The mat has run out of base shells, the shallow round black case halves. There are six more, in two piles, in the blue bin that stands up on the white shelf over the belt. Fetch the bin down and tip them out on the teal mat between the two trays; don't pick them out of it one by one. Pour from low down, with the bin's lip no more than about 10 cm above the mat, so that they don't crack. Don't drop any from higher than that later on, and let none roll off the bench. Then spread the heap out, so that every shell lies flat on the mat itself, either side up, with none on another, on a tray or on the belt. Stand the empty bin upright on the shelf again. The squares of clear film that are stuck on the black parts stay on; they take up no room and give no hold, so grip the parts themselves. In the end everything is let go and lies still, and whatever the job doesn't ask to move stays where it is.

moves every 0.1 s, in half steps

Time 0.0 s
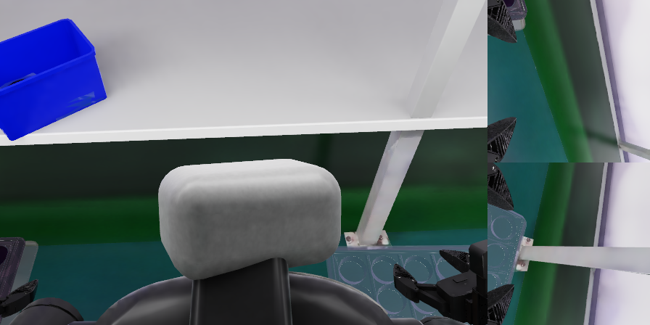C552 R581699344478557579596499528092e576659211 L389704340531560574593498463092e424681231

L505490503503504505500
L509480504504508509500
L523454509509520523495
L530434513515528532495e476470470
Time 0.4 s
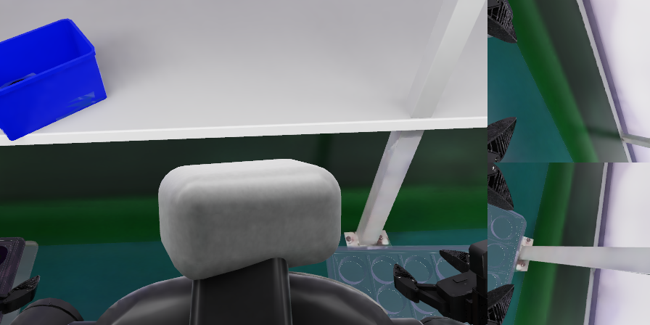C552 R581699344478557579596499528092e576659211 L392697342532559575589510455091e423680230

L537420516518534539492e468464468
L538418513517534543494
L542412515519536543492
L541414517520536541494
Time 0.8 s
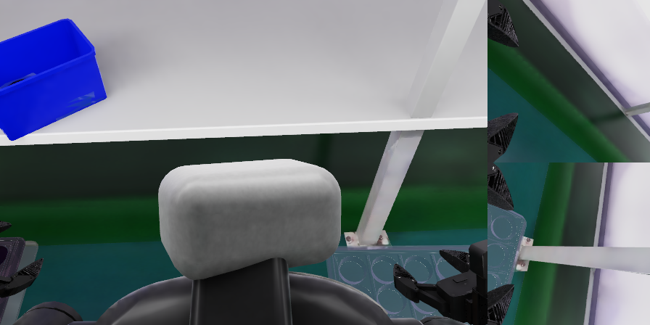C552 R581699344478557579596499528092e576659211 L400680345533558574568540438082e417675227

L541414519520536541492e446474502
L541410519519536543494e438474511
L539412517519536543492
L541410519521536544494
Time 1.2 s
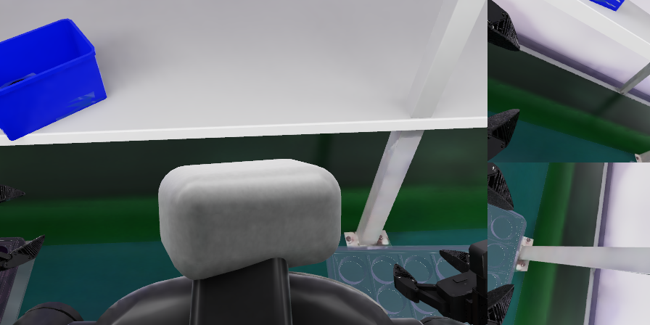C552 R581699344478557579596499528092e576659211 L409662349535558573535565432074e405671231

L541410519521536544492
L543408520521538544495
L540408521522538542493
L538410521522536542495
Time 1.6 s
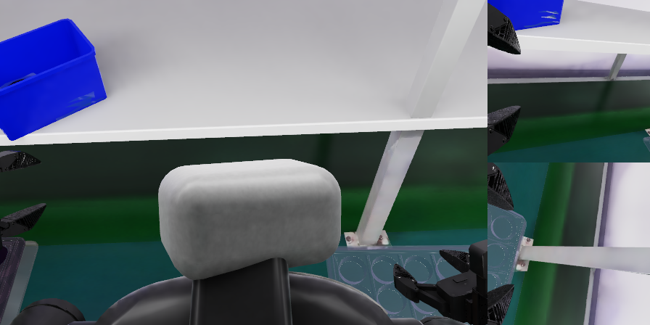C552 R581699344478557579596499528092e576659211 L418645353538558572495579439066e390665243

L538410521521536544492
L541408519521536544494
L540408521521534544492
L540410523521534544494
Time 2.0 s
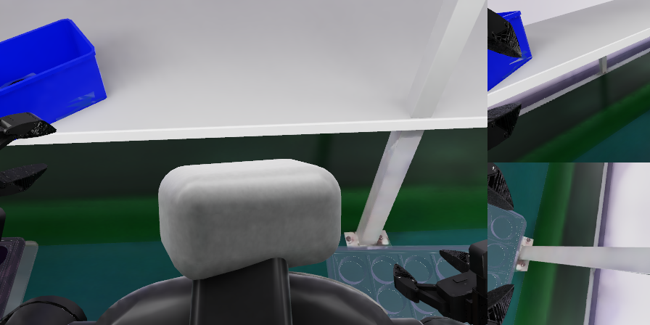C552 R581699344478557579596499528092e576659211 L426627357538559571457579457058e375651258

L539412529518532547492
L535414534518528549495
L533420544517520553493
L529424554517514555495
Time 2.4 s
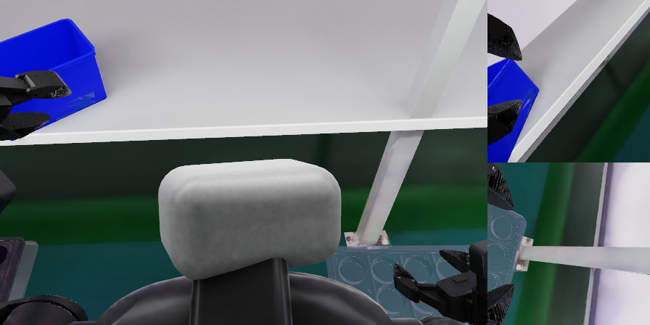C552 R581699344478557579596499528092e576659211 L433611365529563572425562476051e368626273

L523440562512504556494
L515452571510494556500
L506478575509480553500
L499496578506470548500
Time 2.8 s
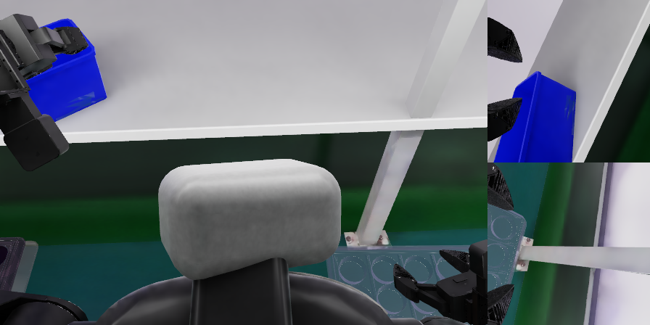C552 R581699344478557579596499528092e576659211 L434602380497562578410532471046e372601288

L497512577505464544500
L493518578505462542500
L492524572502464539500
L491520568500466537500
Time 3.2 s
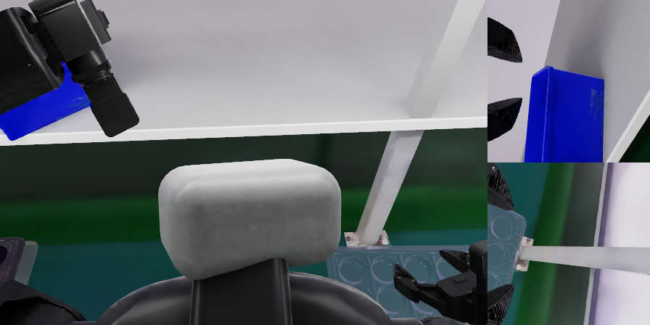C552 R581699344478557579596499528092e576659211 L431603395459552575415508448046e384584302

L496516548501476525500e571432540
L497514532500484516500e556442514
L493500513502492511500
L497500503
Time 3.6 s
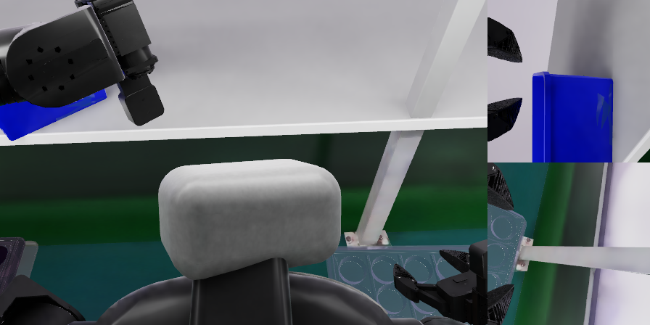C552 R581699344478557579596499528092e576659211 L431605400447547570420500440046e393575307

hold
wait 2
L499504506
L495508511
L490520525500498500495e513486499
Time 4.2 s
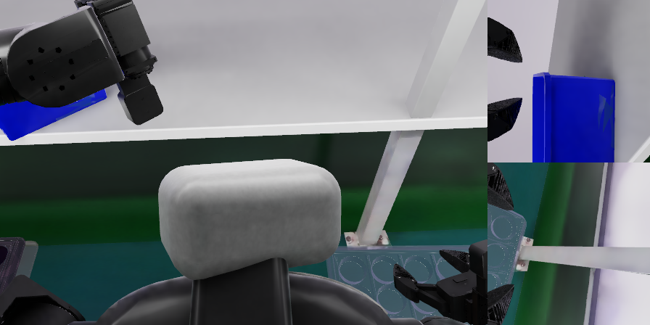C552 R581699344478557579596499528092e576659211 L430606402447546571420500440046e393575307

L486530536498498498495e516484501
L482534537498498500491
L480538535500498500493
L484542525500500502491
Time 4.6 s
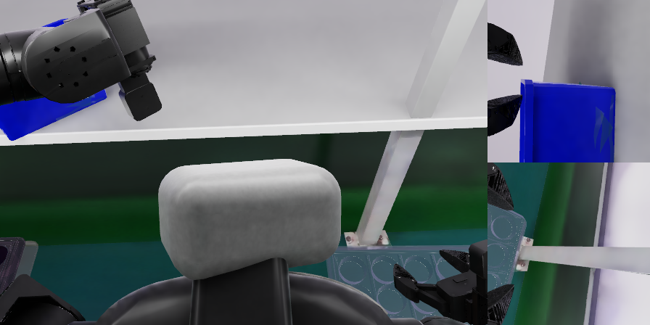C552 R581699344478557579596499528092e576659211 L427612409447546571420501440037e395574309

L488544516498500502493e507498506
L492532508498500500494e510490500
L493518505
L498506502500498500468
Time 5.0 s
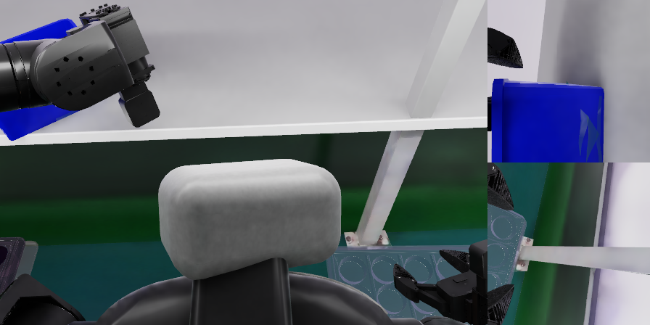C552 R581699344478557579596499528092e576659211 L426617411447547571420500440027e396573309

L500502500500500500469
L500502500500500500477
L500502500500500500495
hold
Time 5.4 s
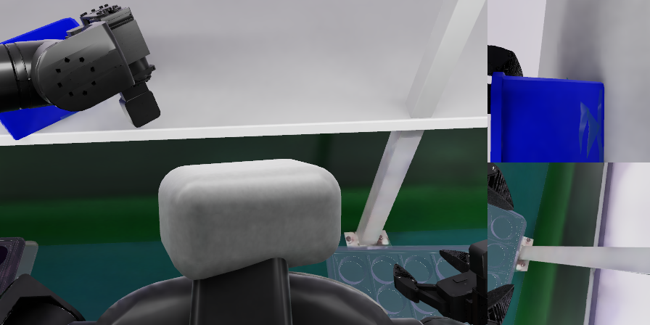C552 R581699344478557579596499528092e576659211 L426617411447547571420500440003e396573309

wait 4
L498496498
L497490495
L496476489
L495462487e503480476
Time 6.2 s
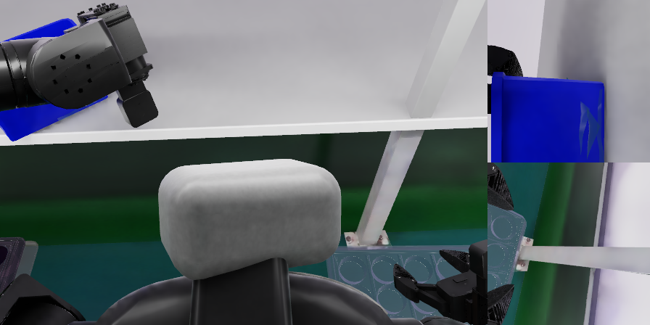C552 R581699344478557579596499528092e576659211 L425616410447548570420500439003e396573308

L498462491e505478477
L497468495
L498484498
L500490500
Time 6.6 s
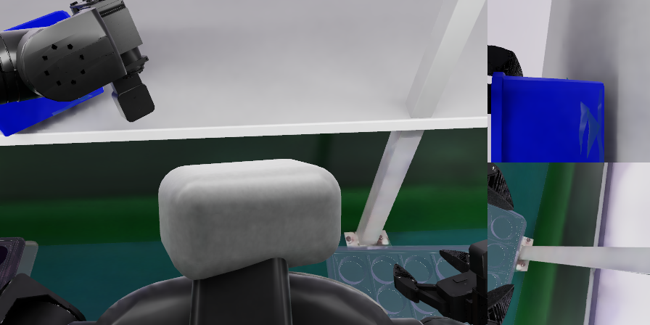C552 R581699344478557579596499528092e576659211 L425612409447547570420500440003e396570305

L500494500
L500494500
L500494500
L500494500
L500494500
L500496500
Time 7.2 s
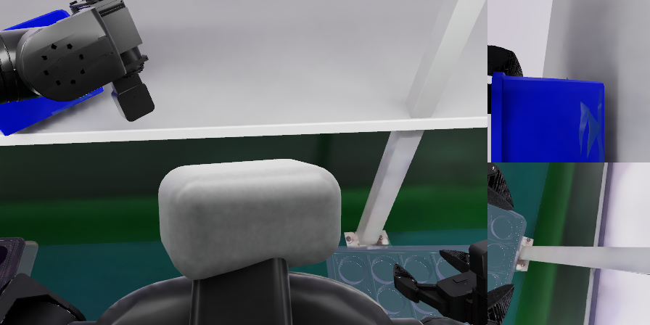C552 R581699344478557579596499528092e576659211 L425612409447547570420500440003e396570304

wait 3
L497498487498500500497
L494498472497500497497
L488498436491504494497
L483498408488506491497
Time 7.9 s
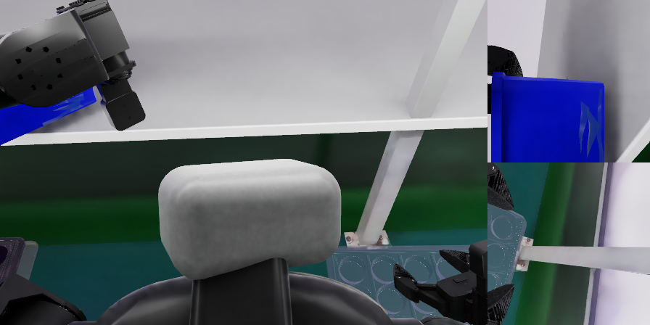C552 R581699344478557579596499528092e576659211 L423612399449552568420499441003e391573298

L479492389488506489497e441526413
L477492382488506489497e442536409
L471490379486504489497
L473494379486504489497
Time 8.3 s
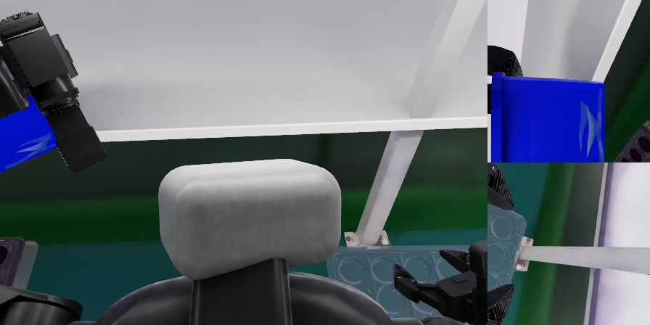C552 R581699344478557579596499528092e576659211 L418611375455563563418499443003e379582282

L474516388487502487497
L474542394483498484497
L475582427482490482497e473564453
L473606455483484484497
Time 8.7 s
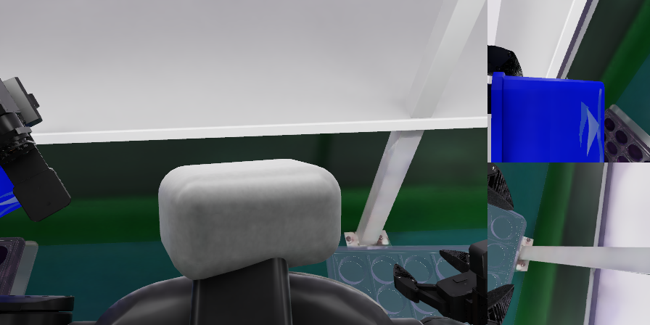C552 R581699344478557579596499528092e576659211 L412621357460574554420501439003e371596274

L474626470481482484497
L479630475479480483497e493528474
L482632478479478483497e507482461
L475632476481476486497
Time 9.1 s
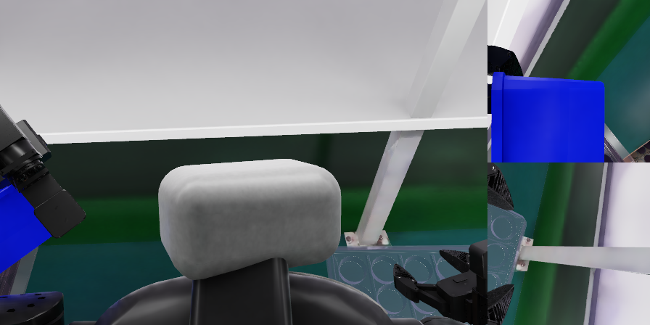C552 R581699344478557579596499528092e576659211 L408646353463584539430503428003e370601269

L478632479481472484497
L484634478482468482497
L496638483482466480497e496506544
L504638482484462478497e493528558
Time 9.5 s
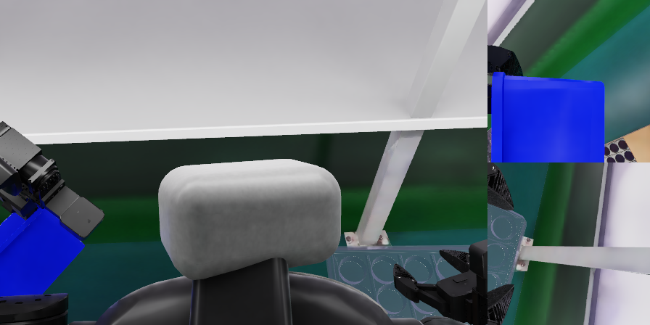C552 R581699344478557579596499528092e576659211 L405671352468592523450504413003e369603273

L505634487486460479497
L513638488487458477497
L515638489485456474497
L521640490486456472497
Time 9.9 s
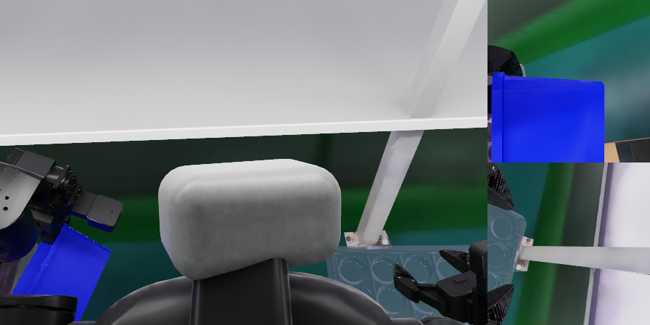C552 R581699344478557579596499528092e576659211 L406697352478597509479504402003e368624283

L525630506490458471497
L535624516493460468497
L543608538498462465497
L548600550500464463497
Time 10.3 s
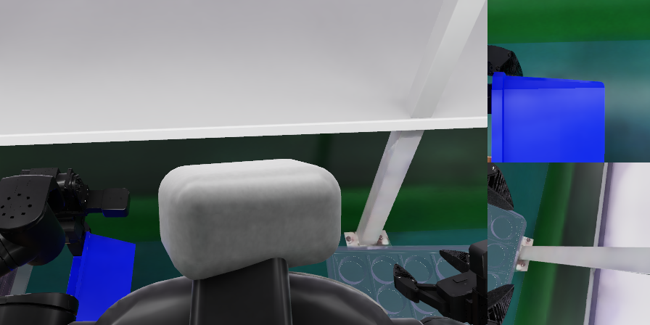C552 R581699344478557579596499528092e576659211 L413720358500600503508503400003e374648286

L552588561502466464497
L554582563504468464497
L552574563506472462497
L548572560505472460497
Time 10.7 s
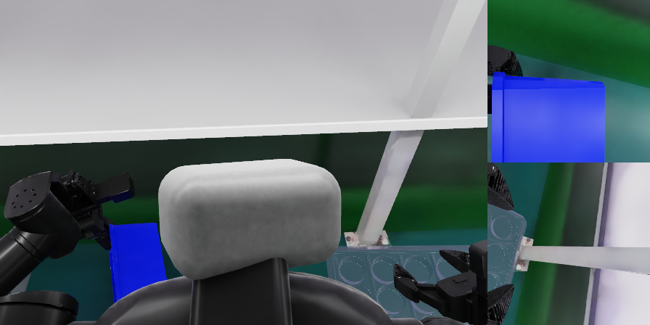C552 R581699344478557579596499528092e576659211 L424736371525596509529502404003e383664286

L528554539506482462497
L514538519510492463497
L499524506511496468497e516526456
L496520501508496471497e516524463
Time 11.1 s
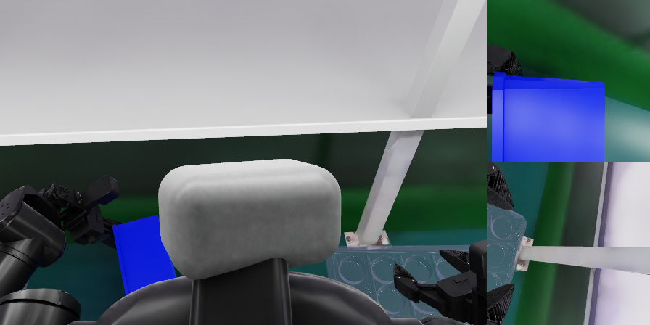C552 R581699344478557579596499528092e576659211 L427743376547586518534501406003e388672281

L498514498508496473497
L498508498508498475497
L501504496507498477497
L501502496507498479497
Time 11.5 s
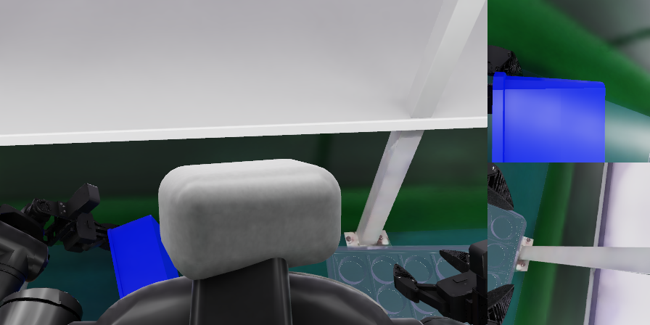C552 R581699344478557579596499528092e576659211 L428744376561576523535500406003e390675277

L505502495507498479497
L507502495507500479497
L510500494507500477497
L511500494507498477497
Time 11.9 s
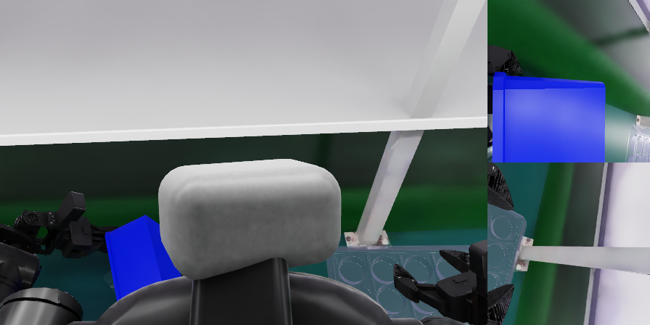C552 R581699344478557579596499528092e576659211 L429743375572564527535501406003e393677276

L515502495508498475497
L518502494508500473497
L519502496508500473497
L518500500508498471497
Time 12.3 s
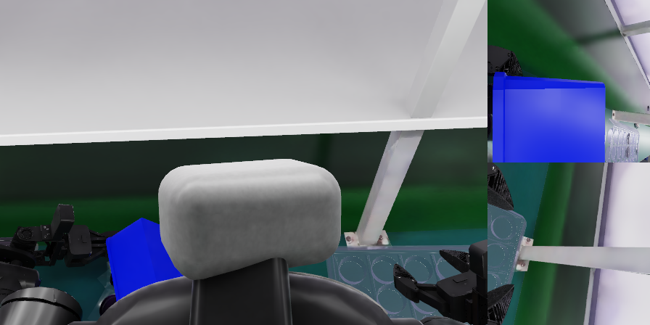C552 R581699344478557579596499528092e576659211 L433743374581550530534500406003e397681276

L520500500508498471497
L521500498508498473497
L520498500507498477497
L520500500507498479497
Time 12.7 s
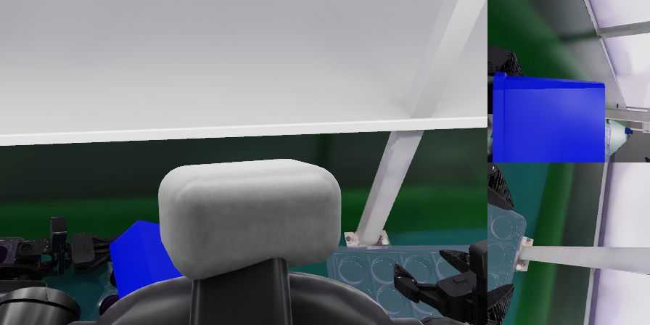C552 R581699344478557579596499528092e576659211 L437743374589531533535500406003e404685281

L522498501506500483497
L526498502505500485497
L534494501505500489497
L545496502502498490497
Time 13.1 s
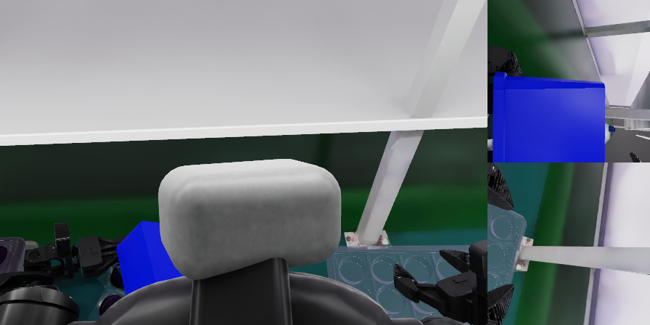C552 R581699344478557579596499528092e576659211 L443742374592521534535500406003e409687285

L551494501504500491497
L554496498502500490497
L554496498502500492497
L556496498502500492497
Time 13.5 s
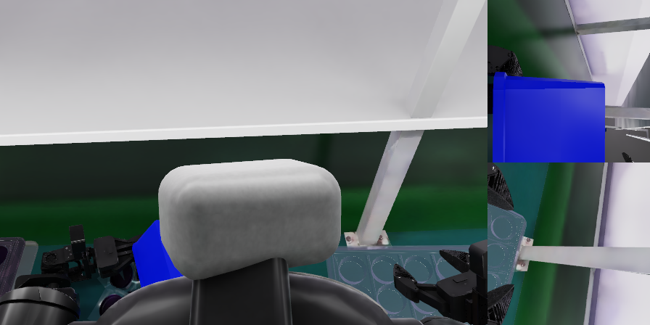C552 R581699344478557579596499528092e576659211 L453741375592515535535500406003e413689282

L558490498501500494497
L560484499
L554458498499502506497
L549438499495502513497
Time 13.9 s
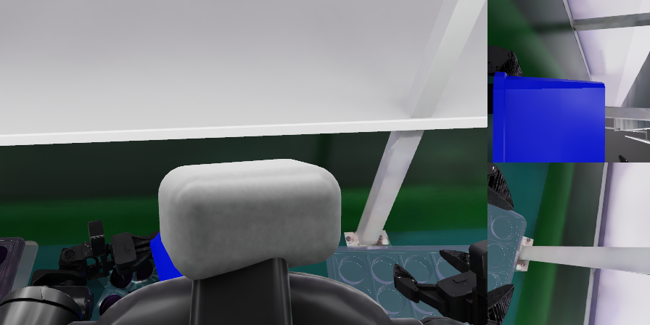C552 R581699344478557579596499528092e576659211 L463736375592517535536499407003e414690276

L542426497496502518497
L540430496496502518497e480490459
L528448496497502514497e493496476
L518462500498502508497
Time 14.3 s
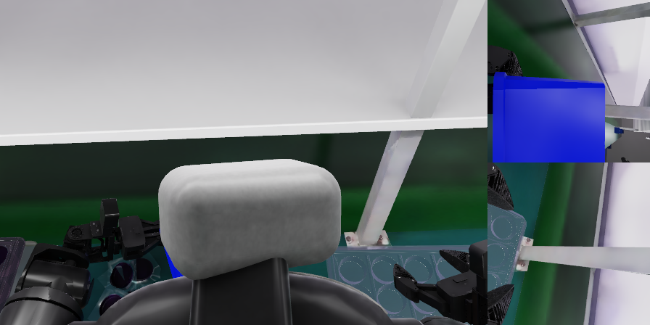C552 R581699344478557579596499528092e576659211 L470725376590529533535500406003e410689269

L509484498
L505494497
hold
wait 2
L493498494501502506497
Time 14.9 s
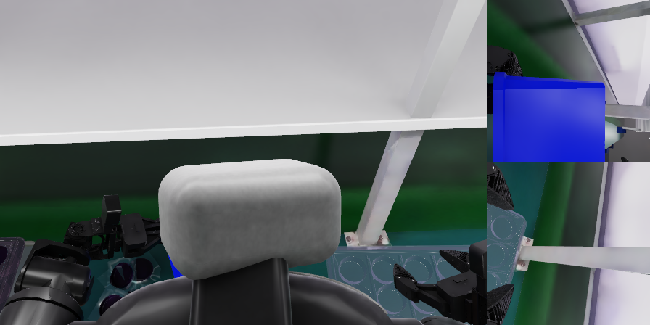C552 R581699344478557579596499528092e576659211 L470724375589531533534500406003e408688269

L486494491499504512497
L465486482497510530497
L448480474498514545497
L437470470501518553497
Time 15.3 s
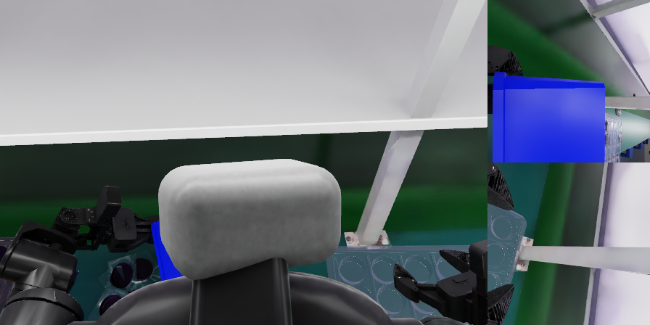C552 R581699344478557579596499528092e576659211 L462722371581552526527505404003e399682269

L434472463498520557497
L432470465497522559497
L434470467497522559497
L436470465497522559497
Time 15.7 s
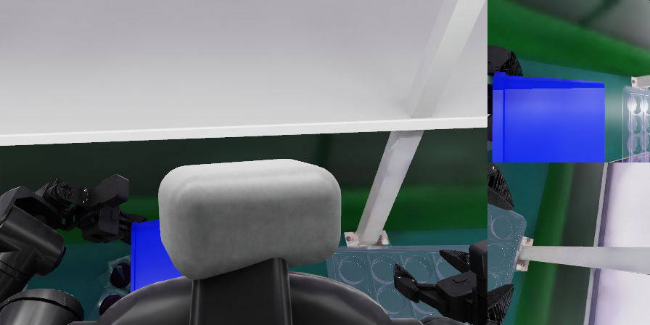C552 R581699344478557579596499528092e576659211 L449718365559579515512510401003e385670274

L436472463497522559497
L436468465497522559497
L436468465498522557497
L437458470502526556497
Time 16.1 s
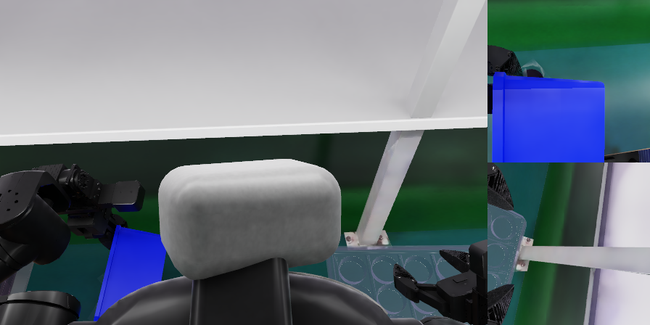C552 R581699344478557579596499528092e576659211 L433711357519598507491509401003e375651284

L439454470502530556497
L444440475507534553497
L451434479508538547497
L457418489513542542497e479418495
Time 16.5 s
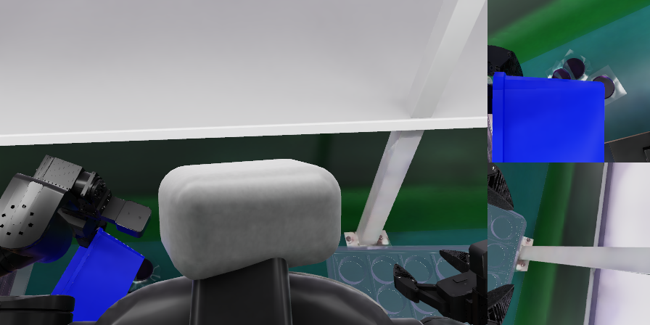C552 R581699344478557579596499528092e576659211 L422698352485598512464506407003e371638287

L462408496517546536497e476398478
L465396502519550533497
L468390505520552529497
L469376510525550528497
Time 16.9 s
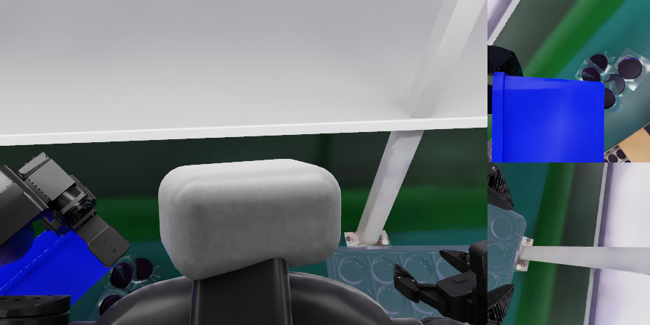C552 R581699344478557579596499528092e576659211 L417679352474591532431505428003e368613277

L469366512526548530497
L477360513527538528497
L484358515525530524497
L498356518526520520497e521472441
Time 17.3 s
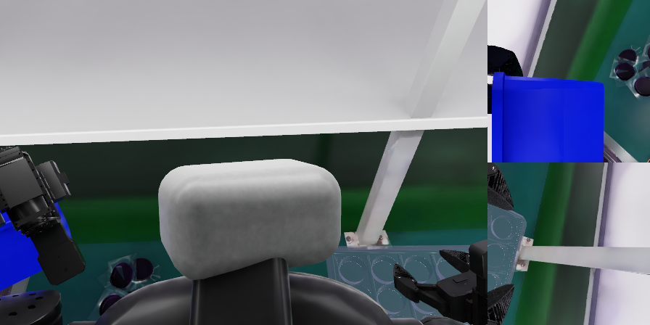C552 R581699344478557579596499528092e576659211 L414653353470580552414501449003e373594259

L505354522527510516497e510488472
L512356521526508514497
L518356520526508512497
L519366535526504512497
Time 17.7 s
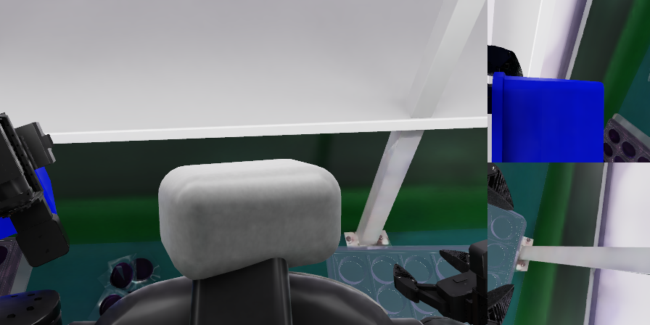C552 R581699344478557579596499528092e576659211 L417626357466567566411500454003e375590258

L520378547524502511497
L521416574518498510497
L518448596514494509497
L514484605507492508497
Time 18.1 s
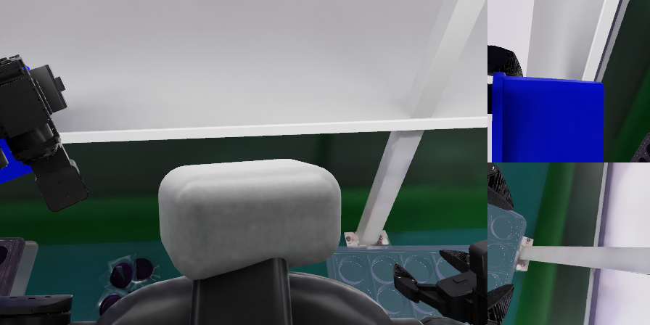C552 R581699344478557579596499528092e576659211 L420611373461556573412501452003e383575267

L514498605505490505497
L512504605505490505497
L513506607505490505497e558456599
L513506607505490505497e557470605
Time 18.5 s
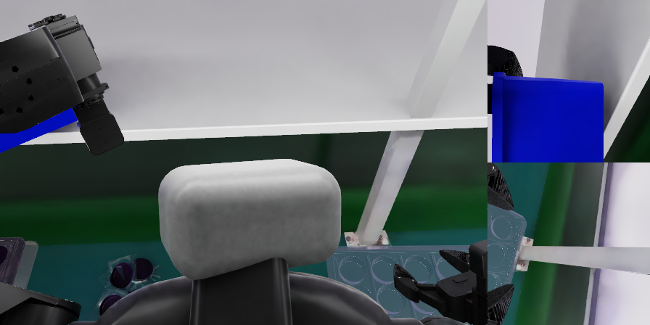C552 R581699344478557579596499528092e576659211 L423611394454552572416501446003e396563284

L515506608505490505497
L514506605505490505497
L514506603505490505497
L510520568503494503497
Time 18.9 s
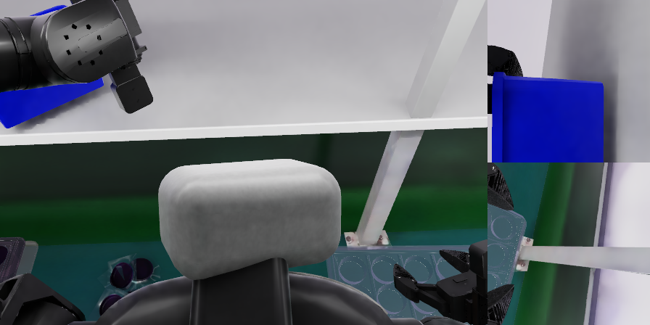C552 R581699344478557579596499528092e576659211 L425613414447548570420500440003e407560301

L507530534
L502528511
L499518504
L500506502
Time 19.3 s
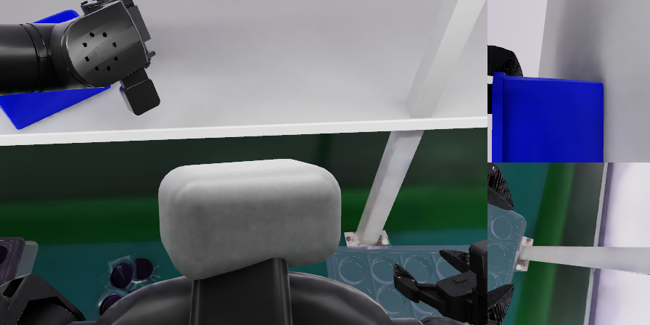C552 R581699344478557579596499528092e576659211 L425617417447548570420500440003e409561305

hold
hold
hold
L500498502502500500525
L500498502502500500525
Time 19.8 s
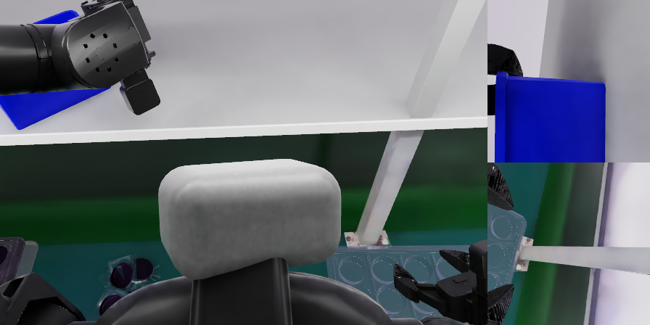C552 R581699344478557579596499528092e576659211 L425617417447547571420501440012e409561306

L500502500500500500521
L500502500500500500509
hold
hold
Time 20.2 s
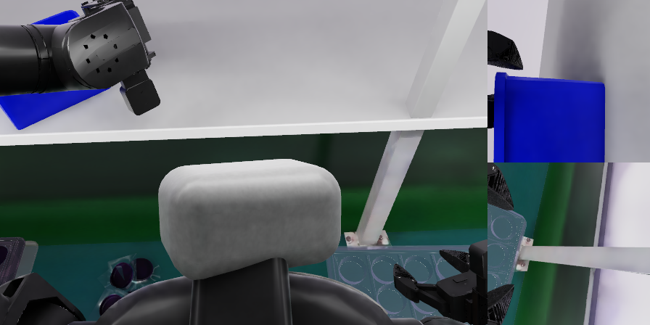C552 R581699344478557579596499528092e576659211 L425617417447547571420501440027e409561305

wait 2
L503492495
L506484491
L514458481
L523440472
L528432447497506497500
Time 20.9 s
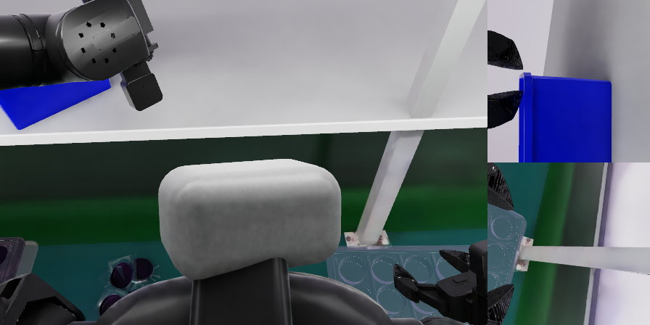C552 R581699344478557579596499528092e576659211 L428610412447548570420500440027e408560300

L527440422493510496500
L521462394486518491500
L517490375480526487500
L511500367479528485500e395564419
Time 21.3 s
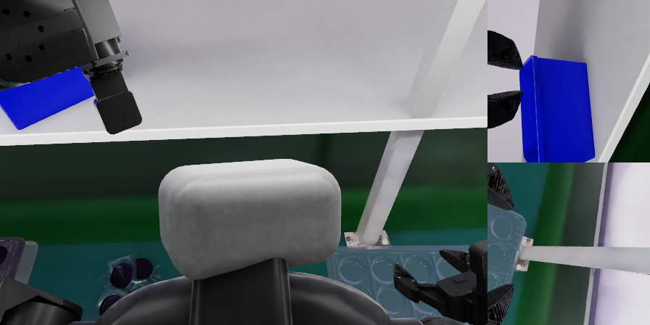C552 R581699344478557579596499528092e576659211 L432607390460561569412497452027e397563285

L511502367478528487500e402576435
L510518373479524485500
L506532379477520483500
L497570401475508484500
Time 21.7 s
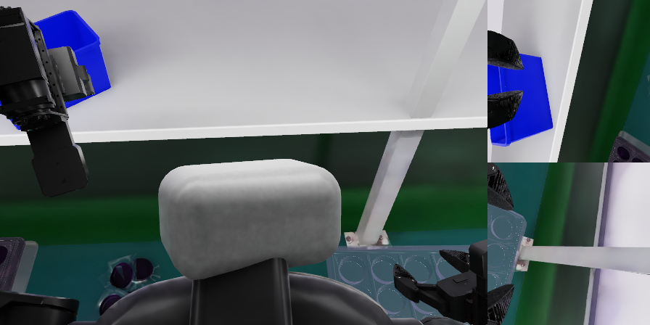C552 R581699344478557579596499528092e576659211 L433613364477576561406500466027e380578276

L492598425477496485500
L486624450476486487500
L485630468478482487500
L483636476478480489500
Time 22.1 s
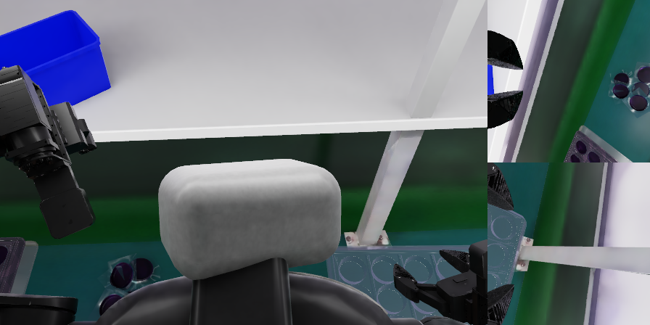C552 R581699344478557579596499528092e576659211 L430637356480586547410503456027e373592277

L483638476476478489500e483546513
L483640474476478489500e488540510
L481638475476478489500
L483638476476474487500
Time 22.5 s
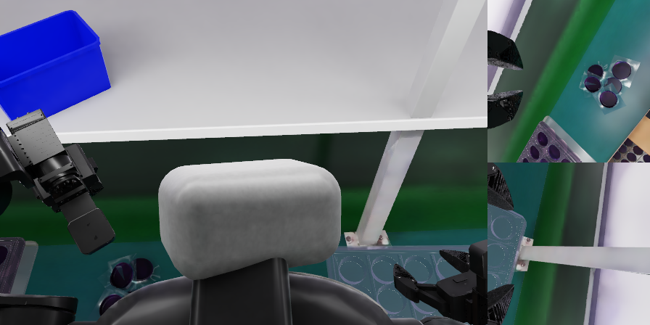C552 R581699344478557579596499528092e576659211 L427660352480592533418502443027e370600280

L482636478479470485500
L478634479481468486500
L476634480483464484500e495536513
L473632484485458484500e495548513
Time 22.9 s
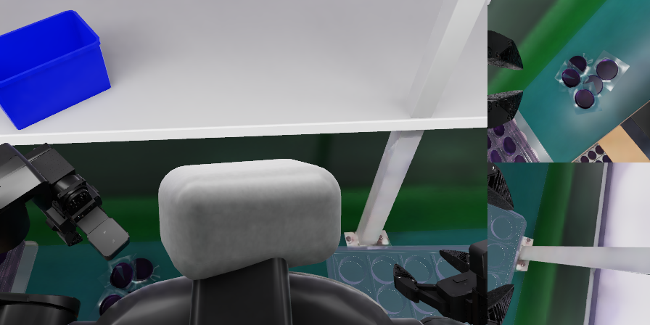C552 R581699344478557579596499528092e576659211 L422690350485597517437504423027e369610282

L471628483485456484500
L474628486485454482500
L472628490487454483500
L476622487488456481500e504600480
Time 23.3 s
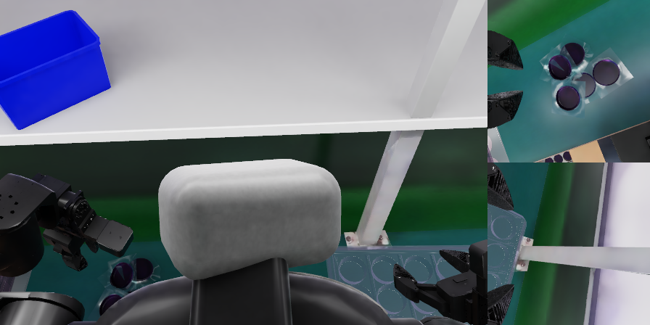C552 R581699344478557579596499528092e576659211 L416714349493600506464503407027e368628282

L475610490489458483500
L483576494492470490500
L491550496495480493500
L498522500499490496500e502510500
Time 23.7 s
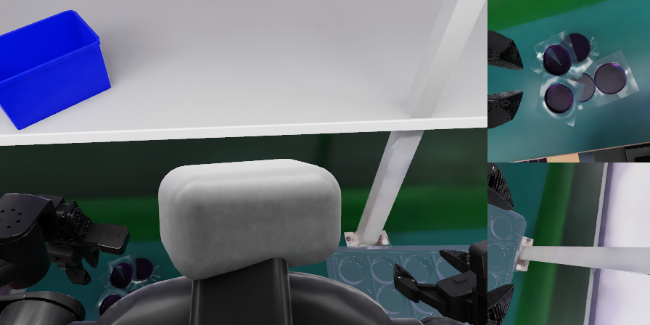C552 R581699344478557579596499528092e576659211 L413728348500600501483501401027e370640279

L498506502
hold
hold
hold
hold
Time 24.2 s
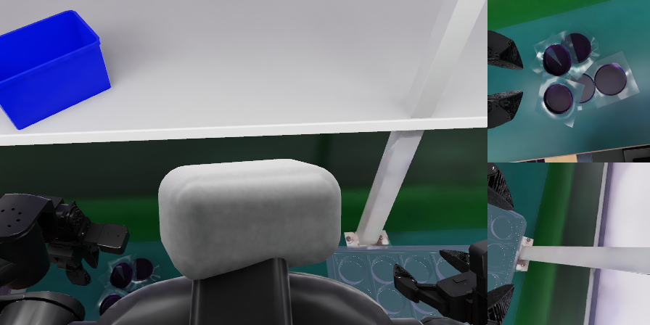C552 R581699344478557579596499528092e576659211 L413729348500600501484501401027e370640279

L503504503500496498540
L505510505501492494540
L514522511503480486540
L517532518504468480526
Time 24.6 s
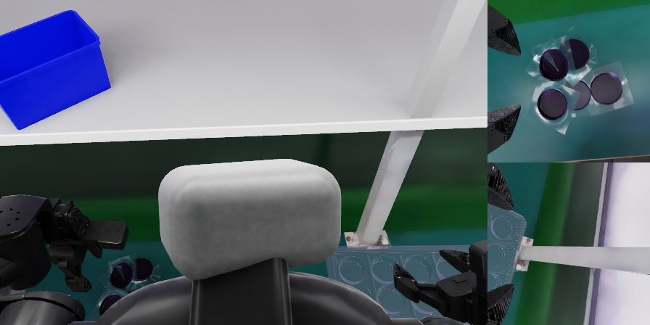C552 R581699344478557579596499528092e576659211 L415732350507600503494503400069e371643278

L524540520506462475514
L524540522506460473506
L523542524506460473500
L523542524506460475500
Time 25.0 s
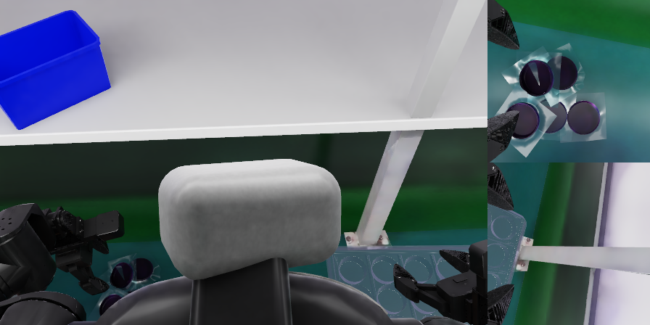C552 R581699344478557579596499528092e576659211 L420740354523597511522506403079e375655273

L522544519502468480500
L521546515501478486500
L518544512502490492500
L517542506
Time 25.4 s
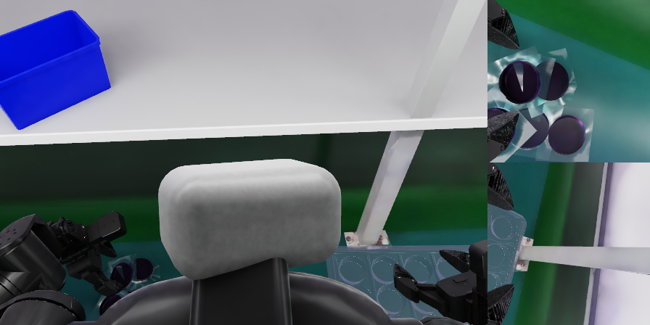C552 R581699344478557579596499528092e576659211 L423749357529594516535505407079e381664270

L509530506
L507518504
L503508503500500500473
L504502501500500500473
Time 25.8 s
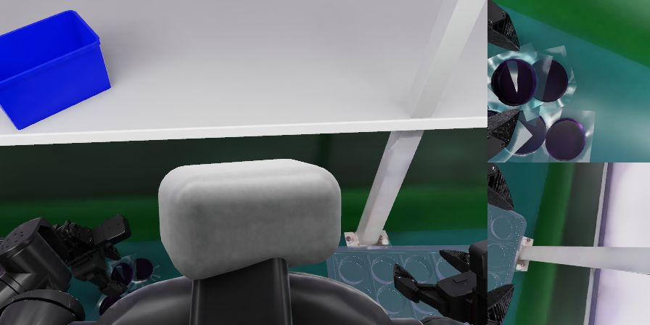C552 R581699344478557579596499528092e576659211 L424752357530594516535504406068e382666271

L502500502500500500478
L502500502500500500491
L502500500500500500492
L500500498500500500492
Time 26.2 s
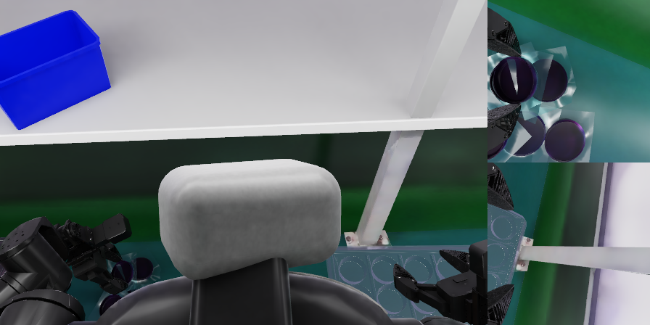C552 R581699344478557579596499528092e576659211 L424752358529594516535505406061e382666272

L500500498500500500492
L500494500
L498486502
L479480504496502507490
L460478504493504515490e489484520
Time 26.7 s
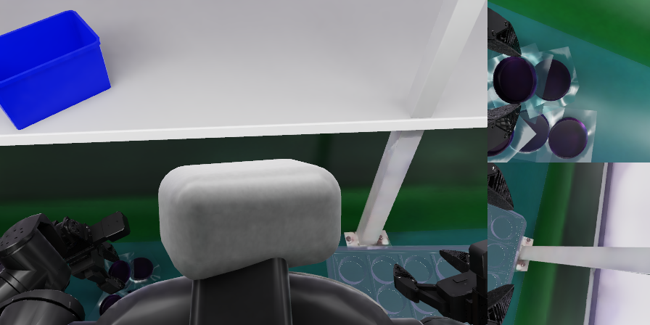C552 R581699344478557579596499528092e576659211 L422750357526596513534503406061e381665273

L443486510490506525490e489482541
L434496510487508532490
L428504511484510533490
L432508512485510531490
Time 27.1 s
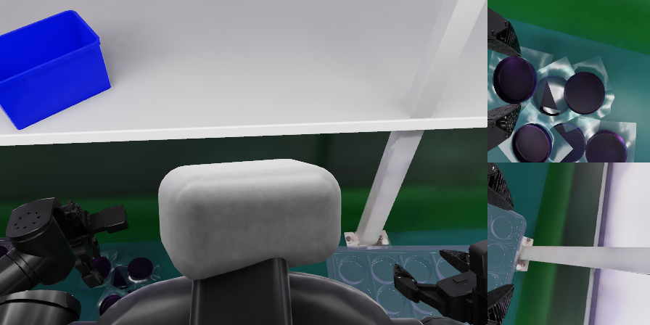C552 R581699344478557579596499528092e576659211 L408749359506600503528501404061e380662282

L454522506491506521490
L477534503496502507490
L490530498
L494518501
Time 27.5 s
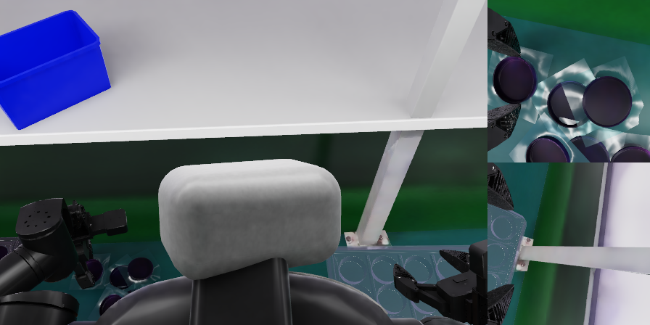C552 R581699344478557579596499528092e576659211 L403754360500600500527500404061e381662286

L500506502500500500514
L500502500500500500512
L500488502500500500509
L500478502
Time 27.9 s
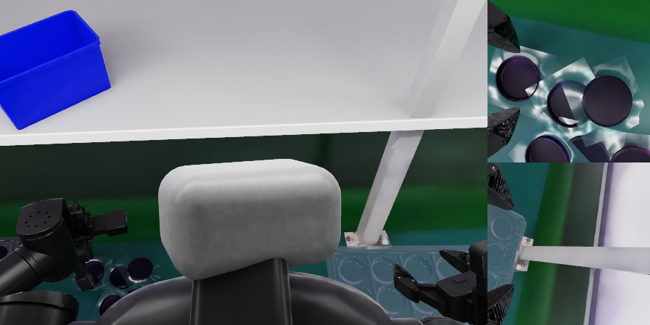C552 R581699344478557579596499528092e576659211 L403754359500600499527499404071e381662286

L499462504
L499452504
L499456504
L497466503
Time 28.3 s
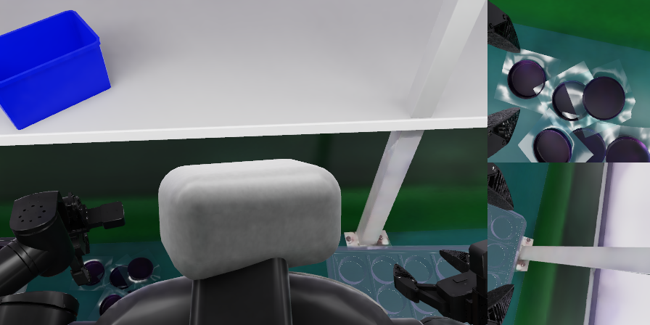C552 R581699344478557579596499528092e576659211 L403746359500600499527499404071e379659286

L498482502
L497492503
hold
hold
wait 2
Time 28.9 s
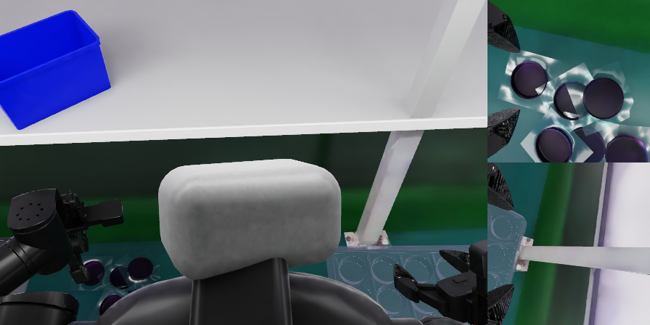C552 R581699344478557579596499528092e576659211 L403745360500600500527500404071e378658286

L508498500500500500460
L515498497500500500460
L536498496500500500463
L551496493500498500480
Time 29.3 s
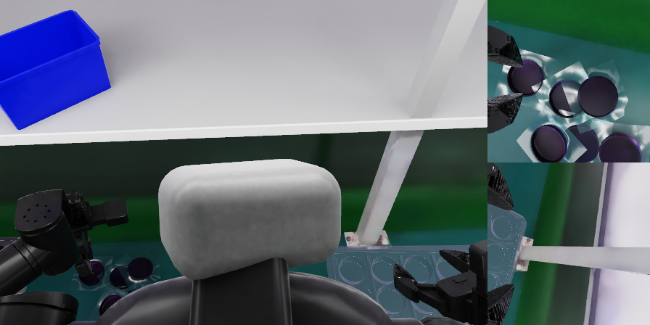C552 R581699344478557579596499528092e576659211 L407744359499600500528500404032e380660287

L567498492500498498493
L571500493
L557522494500500498500
L538540496
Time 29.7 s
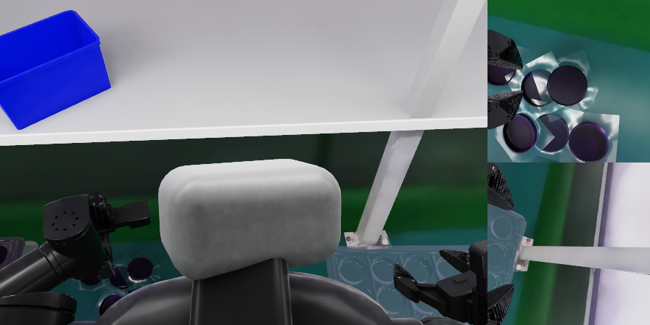C552 R581699344478557579596499528092e576659211 L418746359500600500529500404028e384665290

L536540502500502500500
L547534508500508500500
L564518518500514498500
L571506520500514500500
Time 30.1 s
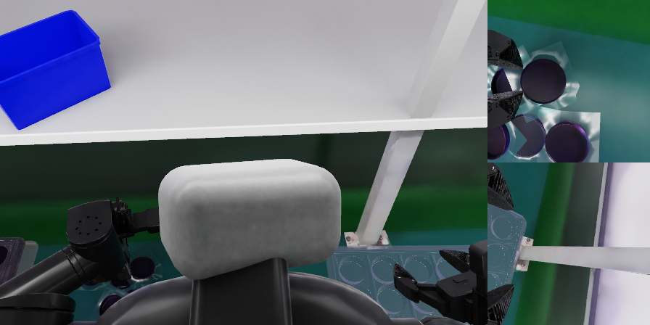C552 R581699344478557579596499528092e576659211 L428751361500600500524501403028e390670294

L575500523500516500500
L577502521498516500500
L575498523500516500500
L579494524500516500500
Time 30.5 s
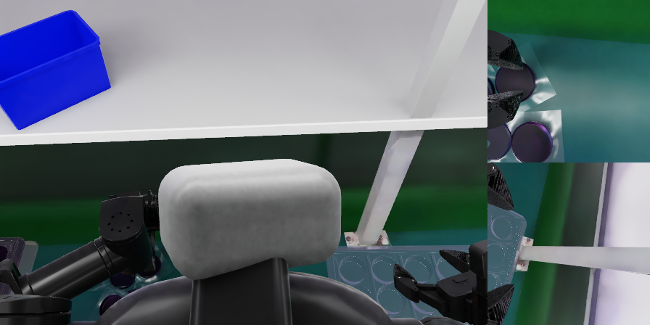C552 R581699344478557579596499528092e576659211 L443751365500600500513500401028e397673302

L548466496500506500500
L517440471500498500500
L474458433502490498500
L452486403502486498500e438474439
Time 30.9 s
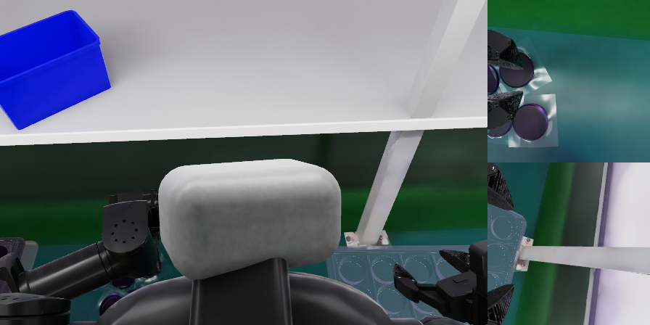C552 R581699344478557579596499528092e576659211 L444743357500600501517501401028e394671301

L446516394498486502500e444480428
L453524406498488502500
L468540442498492500500
L475548474
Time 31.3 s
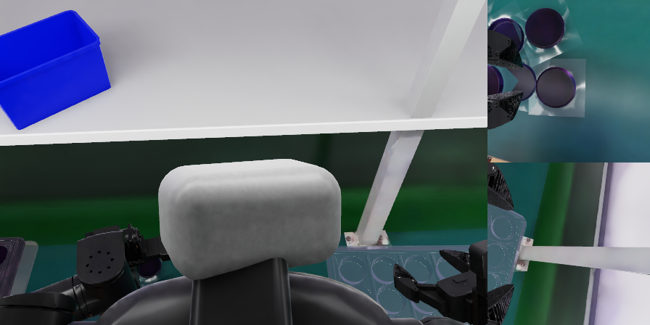C552 R581699344478557579596499528092e576659211 L435749342500600500524500403028e386669288

L458532487
L437512480500496500500
L420498480e467470437
L423498479500496502500e468466440
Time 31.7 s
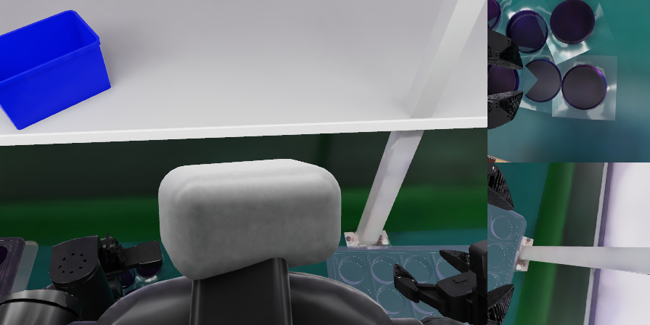C552 R581699344478557579596499528092e576659211 L424752339500600500525500403028e382665278

L423500477
L422498481502496500500
L426474482
L432454483
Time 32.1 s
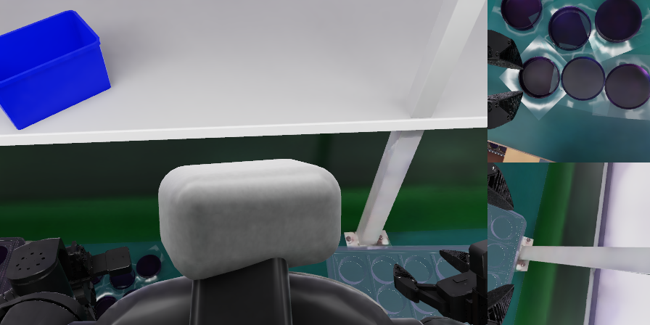C552 R581699344478557579596499528092e576659211 L410749334501600499528499404028e375654270

L451428516502522502514
L468414542502542502514
L476416560503552503540
L481428559502554502540
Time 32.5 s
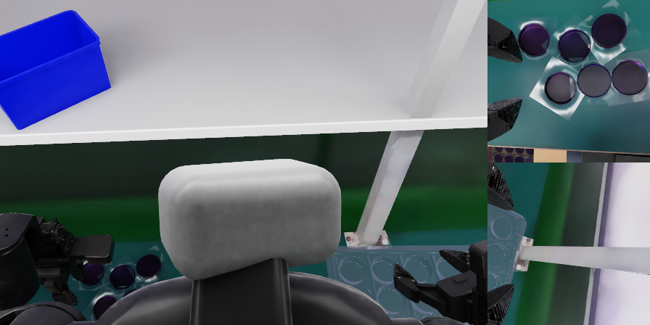C552 R581699344478557579596499528092e576659211 L405734341501600500497500400054e369640271

L482450543502538502540
L487468530502522502529
L495488511500510500517
L497496505500502500508
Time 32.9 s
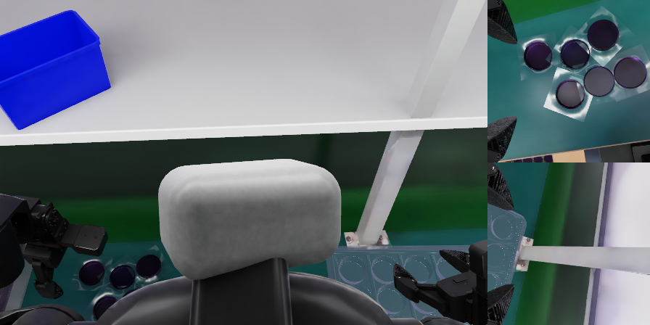C552 R581699344478557579596499528092e576659211 L403728347500600500483500401091e369636273

hold
hold
hold
hold
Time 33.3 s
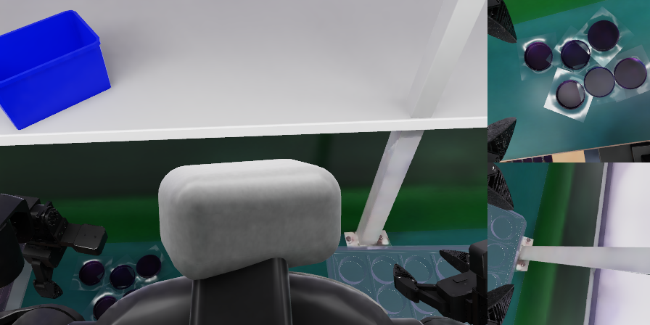C552 R581699344478557579596499528092e576659211 L403728347500600500483500401092e369636273

hold
hold
hold
hold
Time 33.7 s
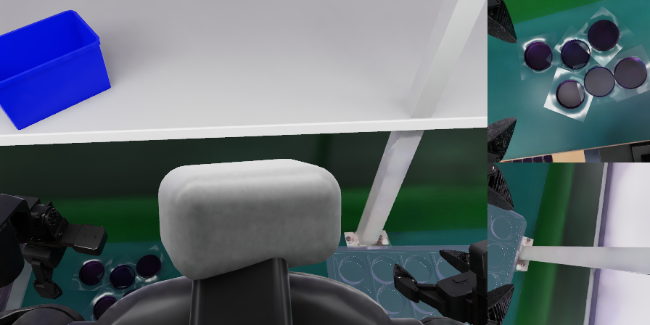C552 R581699344478557579596499528092e576659211 L403728347500600500483500401092e369636273

hold
hold
hold
hold
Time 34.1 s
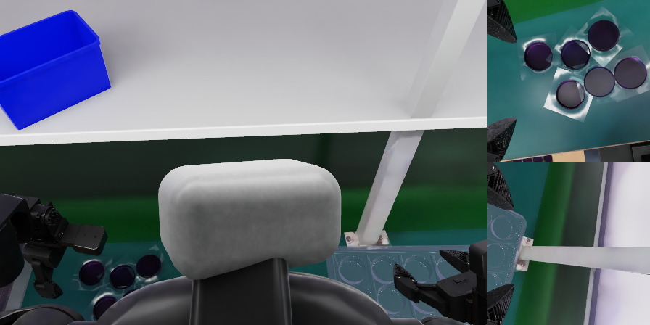C552 R581699344478557579596499528092e576659211 L403728347500600500483500401092e369636273

done
